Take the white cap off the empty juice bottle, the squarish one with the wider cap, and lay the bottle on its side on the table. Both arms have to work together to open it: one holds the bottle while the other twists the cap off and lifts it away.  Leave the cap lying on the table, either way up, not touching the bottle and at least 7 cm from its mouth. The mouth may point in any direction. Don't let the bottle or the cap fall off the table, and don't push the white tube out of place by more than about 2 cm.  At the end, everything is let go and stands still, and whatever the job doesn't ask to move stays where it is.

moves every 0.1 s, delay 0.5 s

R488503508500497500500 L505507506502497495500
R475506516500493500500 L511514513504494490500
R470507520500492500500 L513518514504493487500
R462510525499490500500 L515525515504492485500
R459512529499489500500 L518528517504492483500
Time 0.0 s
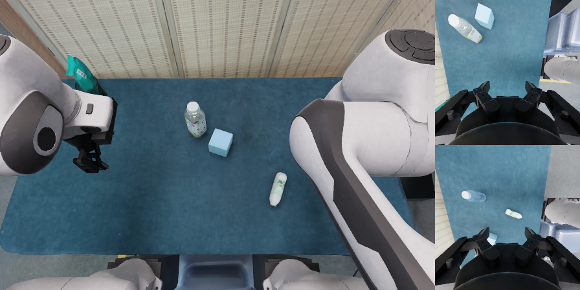C568 R556636306498600502500502400085e558554186 L431637304502600500503500400085e433554185

R462512528499490501500 L518526516504493484500
R461513529498490501500 L518527517505493484500
R460513530498490501500 L519527518505493484500
R463511528498490501500 L517525516505494485500
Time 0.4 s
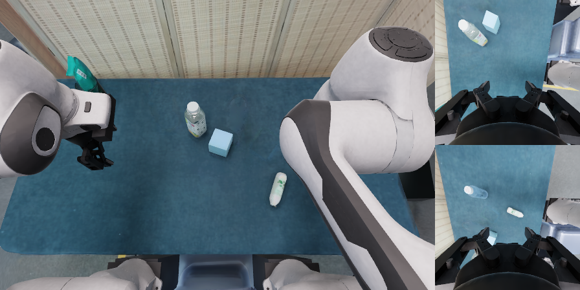C568 R551637308499600503505503400085e558553188 L433639308509599505508505400085e432553186

R461512529498490501500 L517526516505494484500
R459512530499489501500 L517526518505493484500
R462511527499490501500 L516524516504494485500
R460512528499490501500 L516526517504494485500
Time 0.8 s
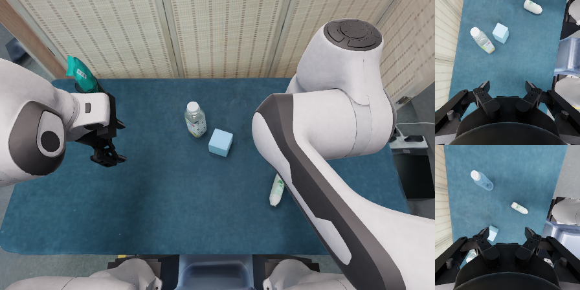C568 R541639315500600503515503401085e558549197 L437645313524596513518509402085e429552190

R459513529498489501500 L517527518505493485500
R462512528498490501500 L514526517505493487500
R461513529498489501500 L514528517505493487500
R459514531499489501500 L515528517505493486500
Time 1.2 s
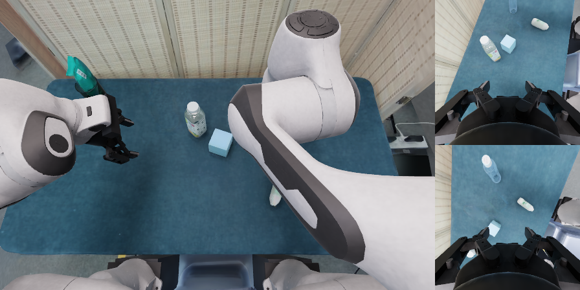C568 R531642321500600502524502403085e557547207 L442651318538590521527511404085e425550195

R463513528499490501500 L513526516504494488500
R461513529499489501500 L512528517504494488500
R460513530499489500500 L513527521505493487500
R464512529500490500500 L511524522505493489500
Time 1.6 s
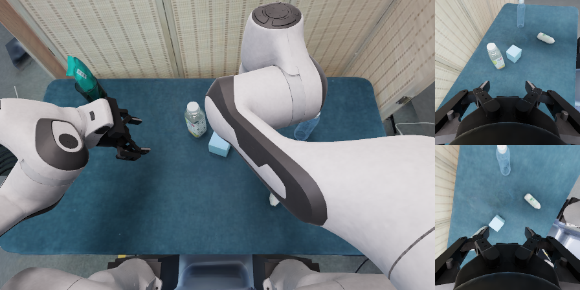C568 R520644328500600502533501406085e555546217 L447656323550581530536512408085e420549203

R462513530500489499500 L511526523505493489500
R461514532500488499500 L514526524506493487500
R464513529500489499500 L512524523505494488500
R462514531500489499500 L512527524506494488500
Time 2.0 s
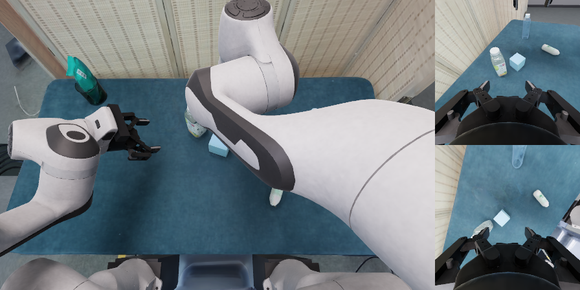C568 R510646334499600501542501409085e552546228 L452662327560571538545510411085e417547213

R463514530499489499500 L512527524506494488500
R465513529499490499500 L511526523506494489500
R475511522499492499500 L507523518503496494500
R479510519499493499500 L506521516503496495500
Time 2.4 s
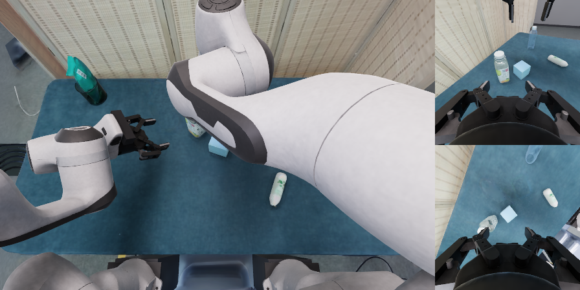C568 R499648341499600501551501414085e549548238 L456668332566559548554507416085e420547225

R482508516499494499500 L506516514503496495500
R483507514499494498500 L507514513504497495500
R484506512499494498500 L506514510503497495500
R486506510498495498500 L505513509503498496500
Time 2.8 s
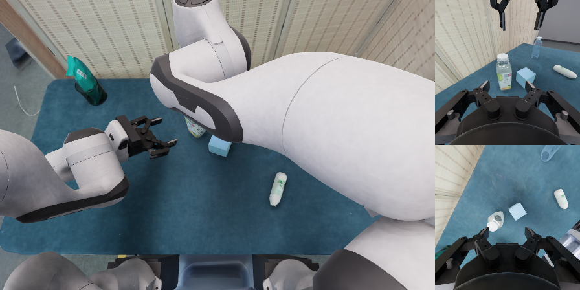C568 R489651348499600501558502419085e545550247 L460673337569546555561503421085e428547237

R489506508498496498500 L505512508502498497500
R490506508498496498500 L505512508502498497500
R491505507499496498500 L505511508503498497500
R491505507499496498500 L506511507503498497500
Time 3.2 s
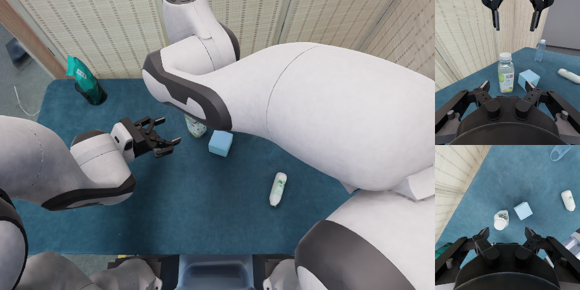C568 R484653352499600502562502422085e543553253 L462676340570541559564501423085e433549245

R493505505498496498500 L505510506
R495504503498497498500 L504509505
R497504502498498498500 L502507504
R498504502499498498500 L502505504
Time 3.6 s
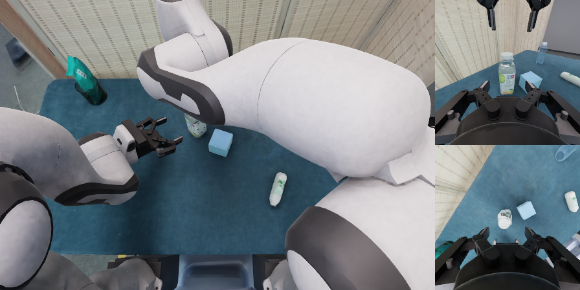C568 R481653354499600501564502423085e542555256 L463678341570537561566500425085e436551249

R499503501 L502505503
R499503501 L502505503
R499503500 L502505502
R499502501 L501505501
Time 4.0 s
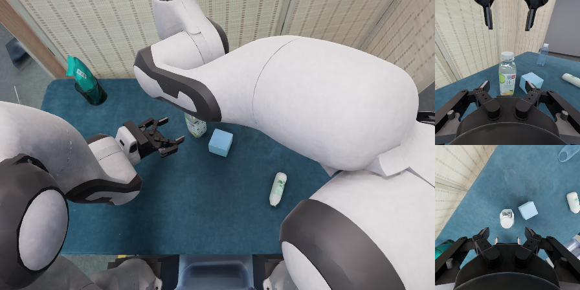C568 R479654355499600501565502424085e541556257 L464679342570535562567499426085e439552252

L500503501
hold
hold
L499498500
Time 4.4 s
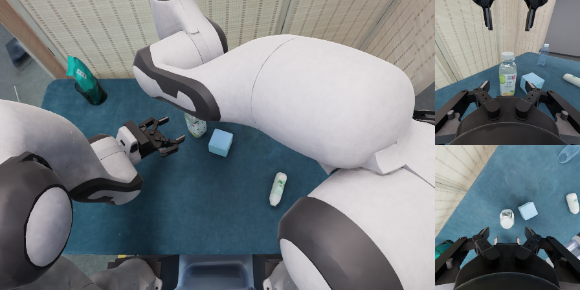C568 R479654355500600501566501425085e541556258 L464680343570534563567500426085e439552253

L500498500
L500498499
L500498499
L500498499
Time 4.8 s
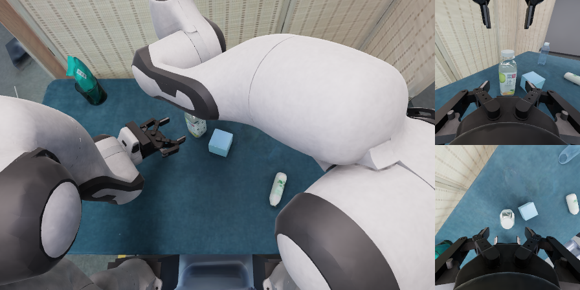C568 R478655356501600500567500426085e540557259 L465681343570534563567500426085e441553255

L500498499
L500498499
R500509499 L510502508
R500518499 L520507518
R500518499 L519508517
R499523499 L522513519499500501500
R498524500 L521517519
R498523501 L521518520
R498518501 L516516515
R498515501 L514515514
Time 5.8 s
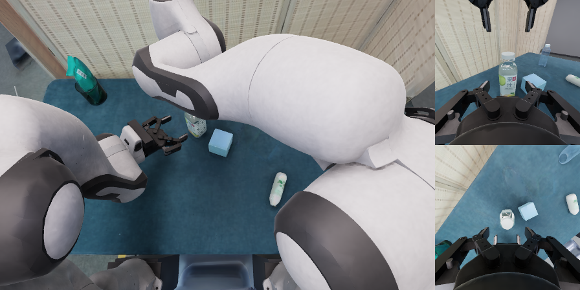C568 R479656355501600500567499426085e540557259 L467680345570533564567500426085e442553255

R498513501 L511514512
R498512501502501502500 L511512512
R498512501 L511511511
R498512501 L511511510497499501500
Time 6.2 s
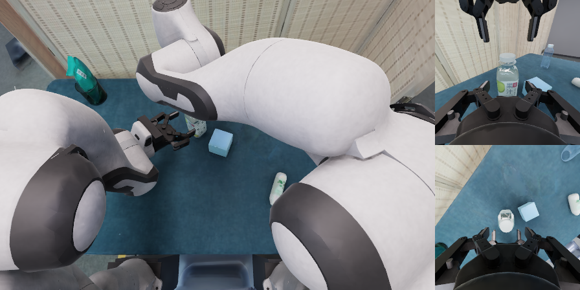C568 R479662355502600498567498426085e540558261 L473682350569532564568501427085e446556259

R498512501503501501500 L510511509497499501500
R499511501503501501500 L510511508497500501500
R499511501503501501500 L509511508497500501500
R499509501502502501500 L507510507497500501500
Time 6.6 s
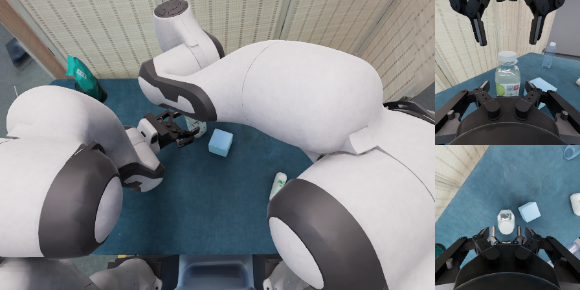C568 R479665355501600498568498426085e539559263 L476684353569532564568502426085e449558261

R499507501502502501500 L505509506496500501500
R499506501502502501500 L503508504496500501500
R499505502503502501500 L502507503496500501500
R498504502503502501500 L502507502496499501500
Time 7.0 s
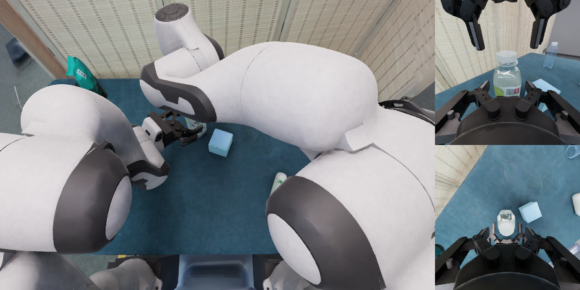C568 R479667355501600498568498427085e539559263 L479685355569532565568502427085e451559263

R499504501 L502506502496499501500
R500503500 L502505502497500500500
L502504502
L500503501
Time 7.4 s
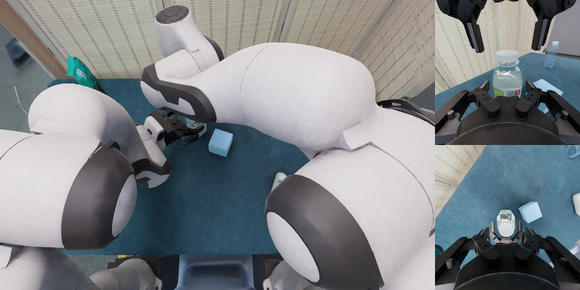C568 R479668355501600498568498427085e539560264 L479686356569532565568502426085e452560264

L498502501
R501498500 L498500500
R501498499 L498498500
R501498499 L499498499
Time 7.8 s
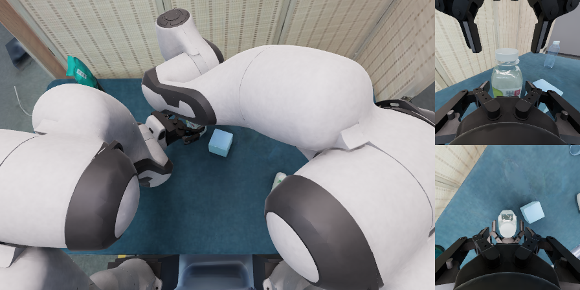C568 R478669355501600500567500426085e539560264 L480687356569534564568500427085e452560264

R501498499 L500498499
R501498499 L501498499
R501498499 L501498499
L501498499
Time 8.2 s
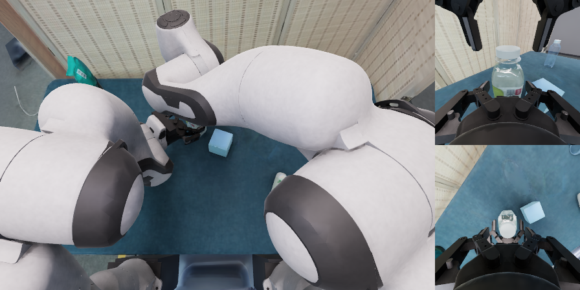C568 R478669355501600500567500425085e539560263 L480688357569534564568500427085e453561265

L500498499
L500498499
L500498499
L500498499
L500498499
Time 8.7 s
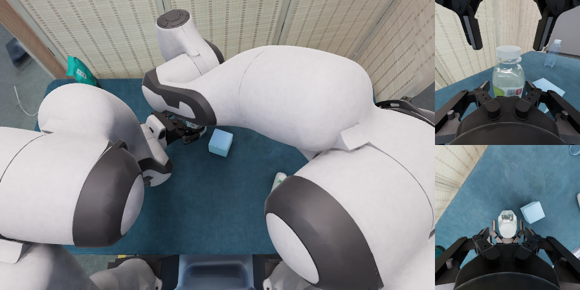C568 R478669356501600501567500425085e539559263 L480688357569534564568500427085e453561265

L500498499
R500500500499500500460 L500498499500500500460
R500500500499500500460 L500498499500500500460
R500500500499500500460 L500498499500500500460
R499500500499500500460 L500499499500500500460
R499500500499500500460 L500499499500500500460
R499500500499500500460 L500500498500500500460
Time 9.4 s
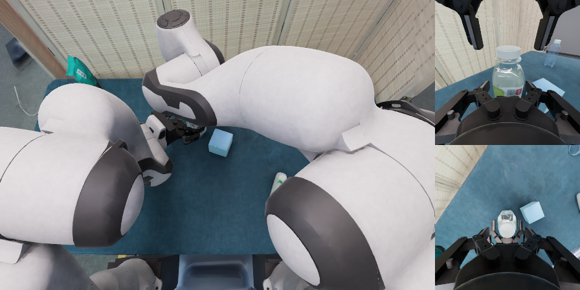C568 R478669355501600501567500425083e539559263 L480688357569534564568500427084e453561265

R499500500499500500460 L500501498500500500460
R499500500499500500464 L499501499500500500460
R499500500500500501464 L499501499500500500460
R499500500500500501464
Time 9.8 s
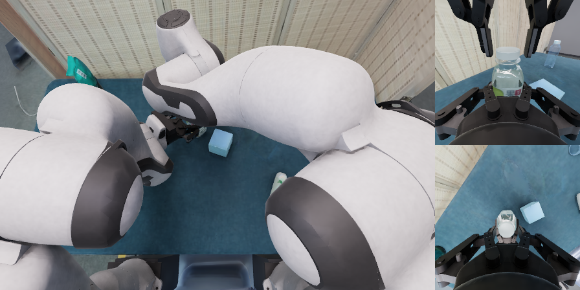C568 R478669355501600501567500425048e539559263 L480687357569534564568500427052e453561264

hold
hold
hold
hold
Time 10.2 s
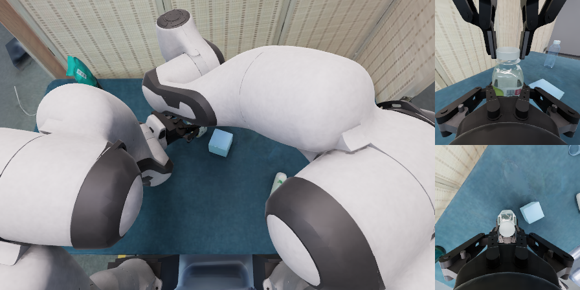C568 R478669355501600500567500425036e539559263 L480687357569534564568500426048e453561264

R499500501500476501490
R499500501500452500490
R500500501500434500490
R500500501500426500490
R501500502500422500490
R501499502501420499490
R501499502501419499490
R500499502501419499490
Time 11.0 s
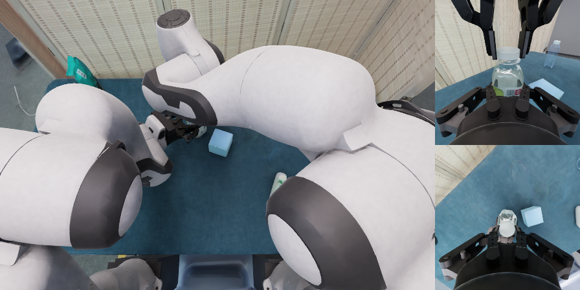C568 R478669355500600500584500445036e539559263 L480687357569534564568500427048e453561264

R500497502501434499490
R500496502501450500490
R499495502500469499490
R499493501500483499490
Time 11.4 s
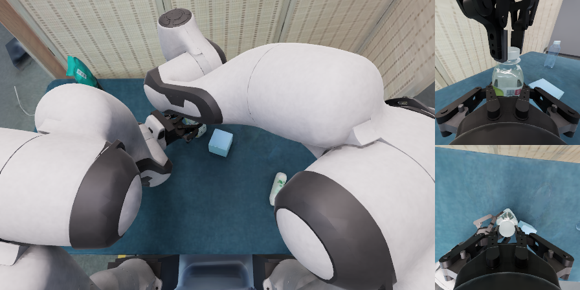C568 R478668355499600499598501519036e541559264 L480687357569534564568500427048e453561264

R499491501500491499490
R499489501501495499490
R499488501501496499490
R501490501500497499490
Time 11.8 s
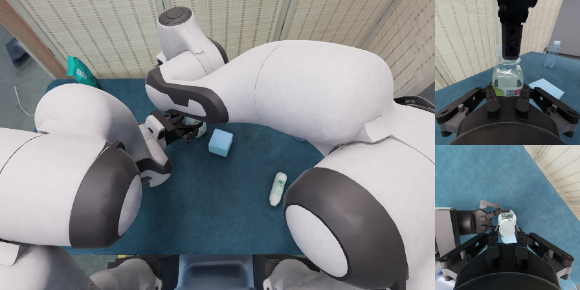C568 R479667355499600500568501574036e543559265 L480687357569534564568500427048e453561264

R502492501
R503494501
R503496501
R502497501
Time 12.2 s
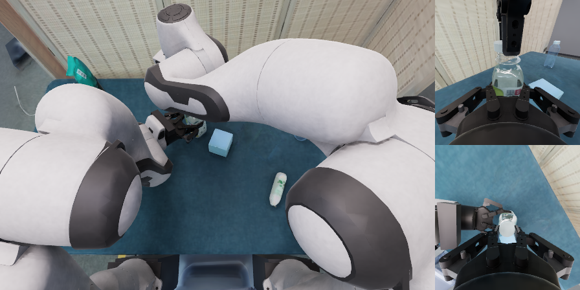C568 R478666355499600500561501579036e544559265 L480687357569534564568500427048e453561264

R502497500
R501497501
R501498501
hold
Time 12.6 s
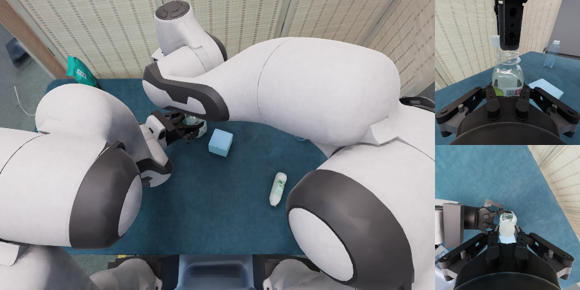C568 R478664355499600500560501580036e544559264 L480687356569534564568500426048e453561264

hold
hold
hold
hold
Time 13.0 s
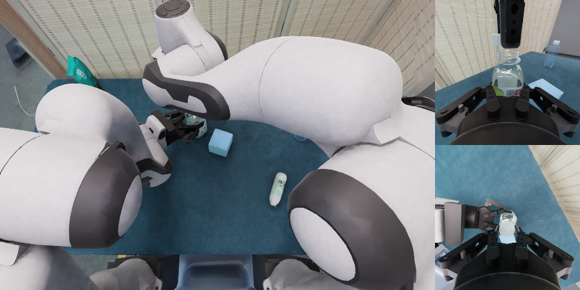C568 R478663355499600499559501581036e544559264 L480687356569534564568500426048e453561264

R515501503 L498496501495500506490
R530501505 L497491500491500511490
R534501506 L497489500489499512490
R541501505 L494488497487498513490
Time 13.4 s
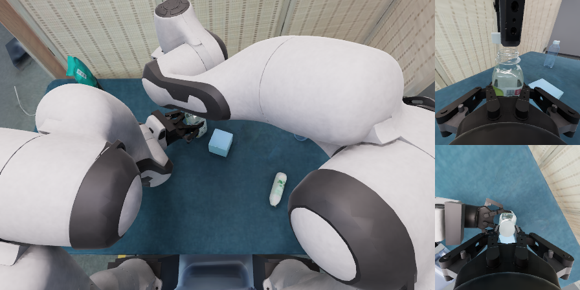C568 R478663355500600499559501581036e544559264 L480687356569534564568500426048e453561264

R544500503 L493487495485498513490
R537500499 L494487495487498511490
R539500499 L494488496486498511490
R540500499 L493491496486498512490
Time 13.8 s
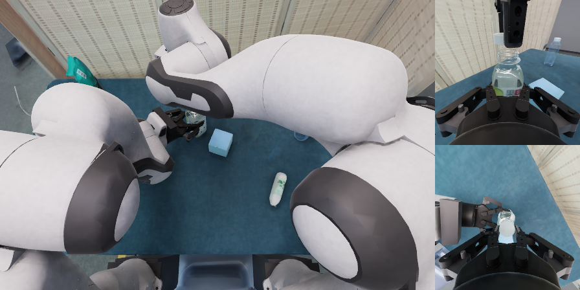C568 R482663357500600499559501581036e545559264 L480687357568540562567502426048e452560263

R534500499 L494492497487497510490
R537500501 L493493497487497511490
R539501502502501502490 L492495497486497512490
R533501501502501503490 L492495497488497510490
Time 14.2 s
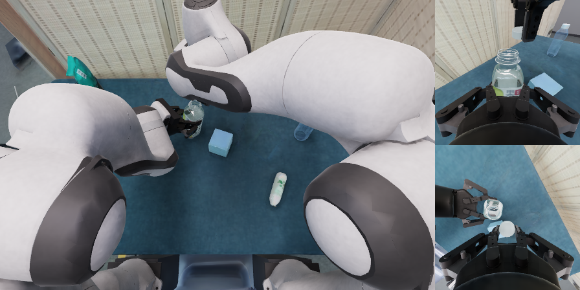C568 R495663360501600499558500581036e549557263 L478686357560558555566503425048e451556258

R535504502502501503490 L491496498488496511490
R537507503502501503490 L489498497487496512490
R531508503502501503490 L490498498489496511490
R532515503502501503490 L490500499488495512490
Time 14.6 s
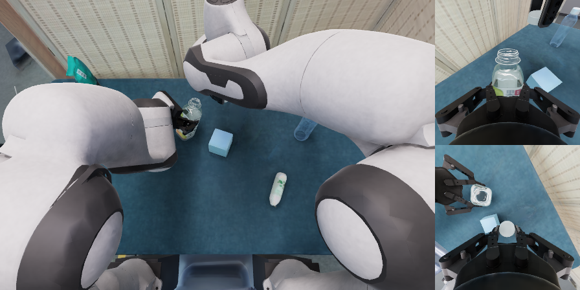C568 R507663361502600498558500581036e551556261 L475686356551572546566502425048e451555256

R531521504503501503490 L488503499487495514490
R525521503503501503490 L488504499489495512490
R521531503502501503490 L486506500489495513490
R517539504502500503490 L486508500488495514490
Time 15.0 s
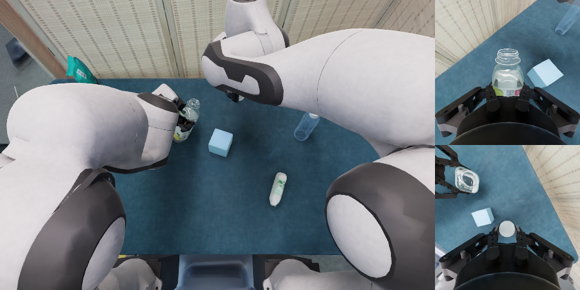C568 R518664363502600498558500581036e554555260 L471687356541584535565501424048e452555255

R511538504502500503490 L488507500489496512490
R507544504 L489509501488496512490
R505547504 L488510501487496514490
R502542504 L490509502488496512490
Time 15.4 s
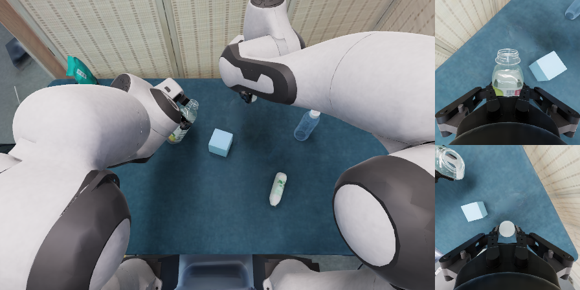C568 R529668364502600498559500581036e556556261 L468689355529593525565500424048e454556255

R501545504 L490510503488496514490
R500547504503501500490 L490512503488496515490
R499542504503502500490 L491510503489496514490
R498542503503503500490 L493510504490496514490
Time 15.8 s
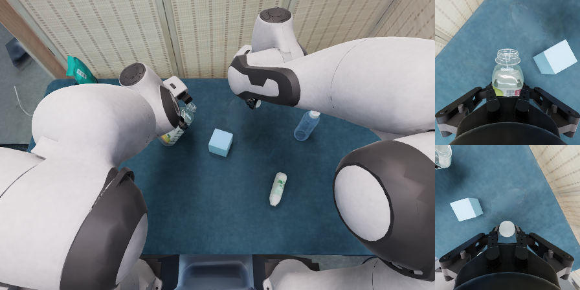C568 R532678364500600498558502581036e558558265 L464692354516598513565500424048e457558257

R497539503503503500490 L494509504490496513490
R498535503503503500490 L495507504491496512490
R498531503503503500490 L495505505493497511490
R498523504503503500490 L496502505496497509490
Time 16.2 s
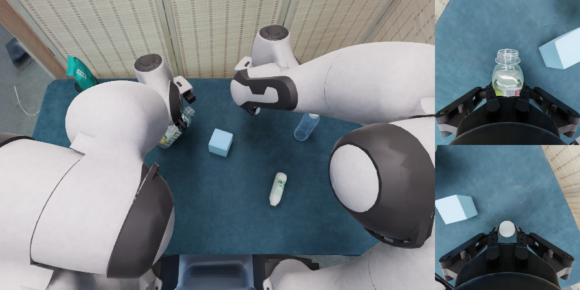C568 R534690364500600498557502582036e559562271 L461696353503600500565499424048e464562260

R498519504503503500490 L497502505495497509490
R498517505503503500490 L498503503494497509490
R499516505503503500490 L498503504494497509490
R499516505503503500490 L498504505495497509490
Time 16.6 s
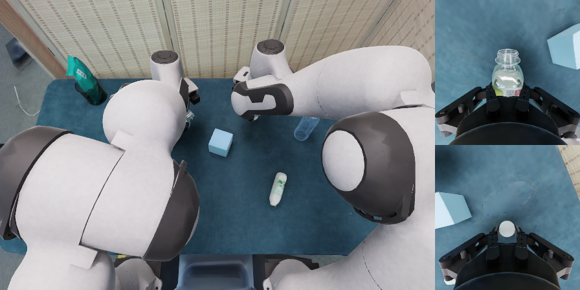C568 R533700364500600498557502582036e560566276 L459700353491599490566498425048e470568263

R499516506503502500490 L498504505495496509490
R498513506503502500490 L498501505497496507490
R498512506503503499490 L499501505499497504490
R498512506503503499490 L500500505500497503490
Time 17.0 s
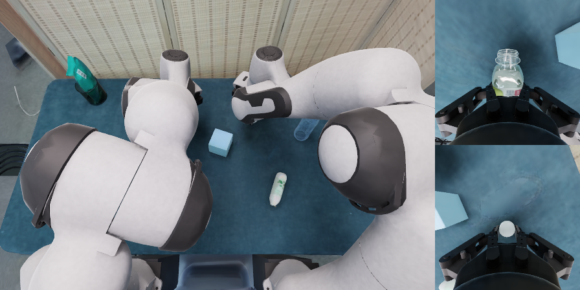C568 R533705364500600498557502582036e560568278 L458703352484597483566498424048e474573266

R498511507503503500490 L499499504501497502490
R498509507503503500490 L499499504501497501490
R499508507502503500490 L500498504501497501490
R499506507502503500490 L500498504501497501490
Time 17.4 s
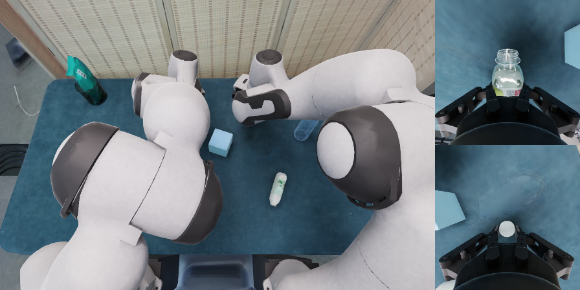C568 R533707364499600498557502582036e560570279 L458706352477595478566498425048e477577268

R499506507503503500490 L500498504501497501490
R499506506502503500490 L500498504501497501490
R499506505 L500498503
R498504504 L500498503
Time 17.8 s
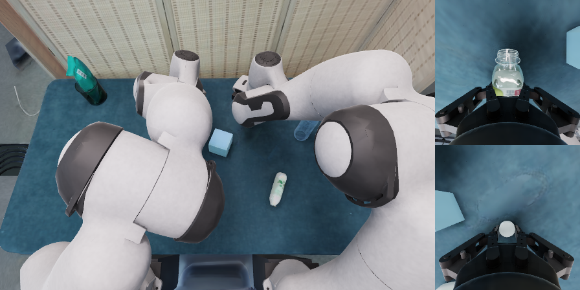C568 R533709363500600498557502582036e560570280 L458706353476594478566499425048e478578269

R499502503 L501498502
L501498501
L501498500
L500498499
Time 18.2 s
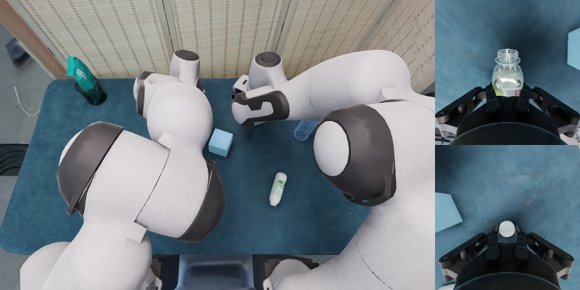C568 R533709364500600499558501581036e559571281 L458706353476594478567499426048e478579269

L500498498
L500498498
L500498499
L500498499
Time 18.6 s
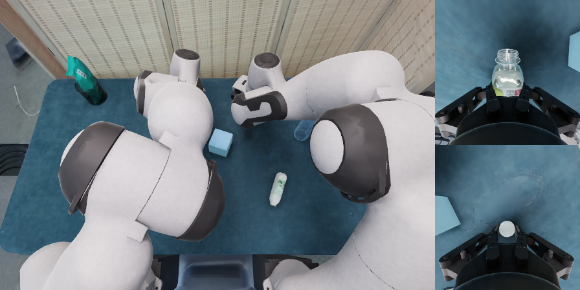C568 R533710365500600500559501581036e559572281 L458706354476594478568500426048e478579269

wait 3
R500499499500499500540 L500498499500500499537
R500498499500499500540 L500498499500500499537
R500498499500499500540 L500497499500500499537
R500498499500499500540 L501497499500500499530
R500493499500499500531 L501493499500500499522
R500487499500499500522 L500489498500500500513
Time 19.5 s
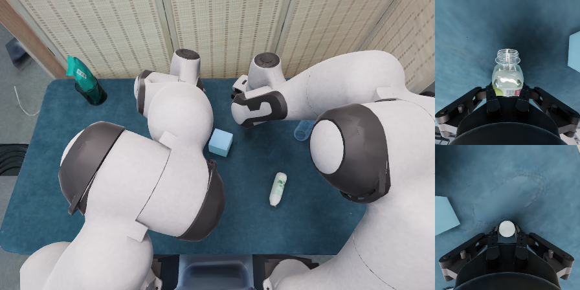C568 R533710365500600500559501581036e559572282 L458706354476594478568500426048e478579269

R500466498500499500513 L500469498500500500505
R500447497500500500505 L500450498
R501431494 L502434498
R501421491 L504425497
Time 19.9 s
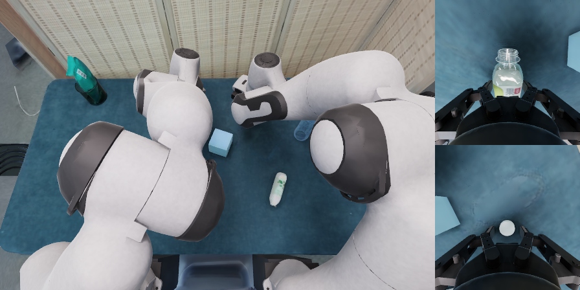C568 R533710366500600500559500581067e559571281 L458706354476594478568500427076e477578269

R502441489 L505446496
R502465487497499500500 L505470495
R501489486497499501500 L504492495
R500503486496499502500 L503504495
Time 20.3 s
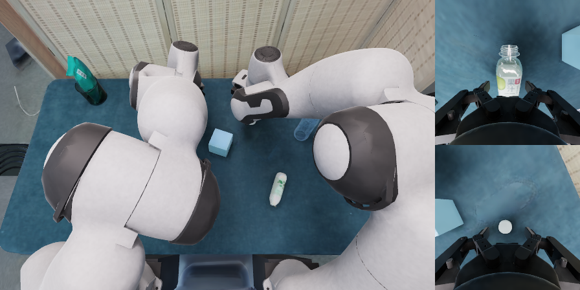C568 R533702368500600502559499581085e559568278 L457697354475594477568500426085e475575267

R500506487496499502500 L502508496
R500504490497499502500 L501506499
R499501494498499502500 L500503503
R499499497 L498501505
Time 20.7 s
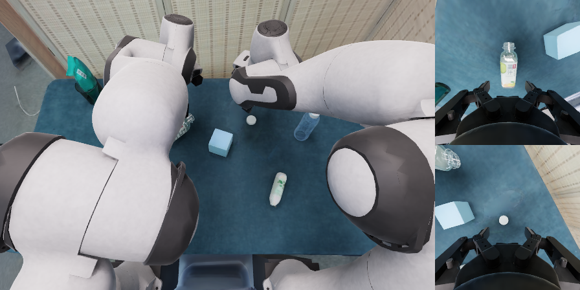C568 R533684369501600503560496580085e558561269 L457679355477595478568499427085e469566261

R499498498 L498500506
L499499505
L500499504
L500499502
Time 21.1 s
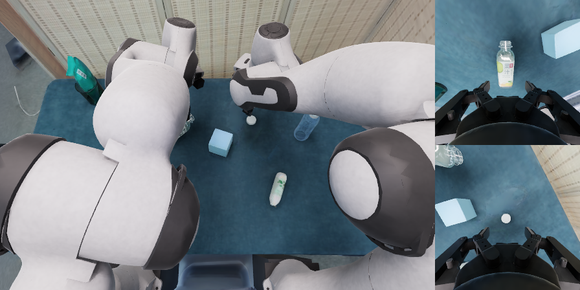C568 R533685366500600501559499581085e558560268 L458681352476594476568499427085e470566260

hold
hold
hold
hold
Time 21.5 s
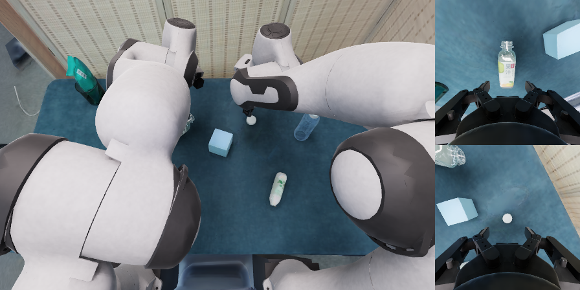C568 R533686365499600500559500581085e559560268 L458681353476594477568500427085e470566261

hold
hold
hold
hold
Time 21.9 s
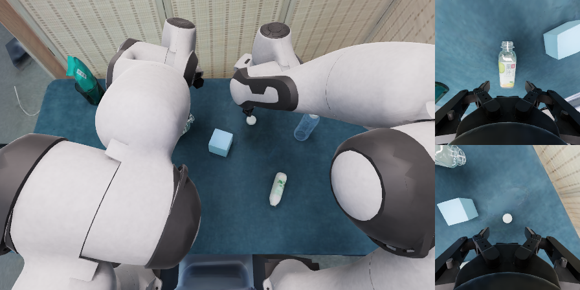C568 R533685365499600500559500581085e559560268 L458681353476594478568500427085e470566261

hold
hold
hold
hold
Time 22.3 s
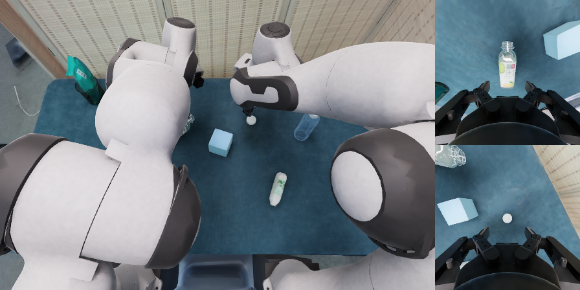C568 R533685365499600500559500581085e559560268 L458681354476595478568500427085e470566261

hold
hold
hold
hold
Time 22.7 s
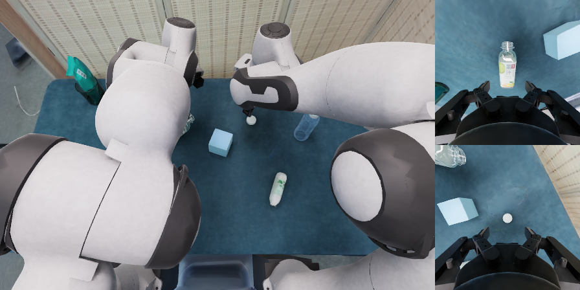C568 R533685365499600500559500581085e559560268 L458681354476595478568500427085e470566261

hold
hold
hold
hold
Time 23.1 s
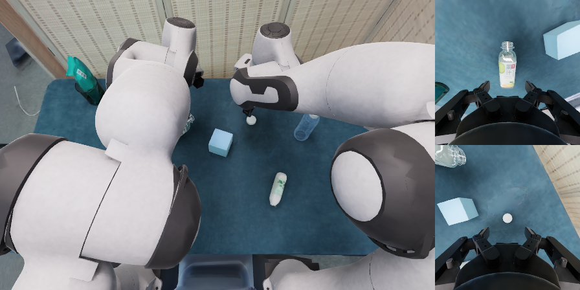C568 R533685365499600500559500581085e559560268 L458681354476595478568500427085e470566261

done
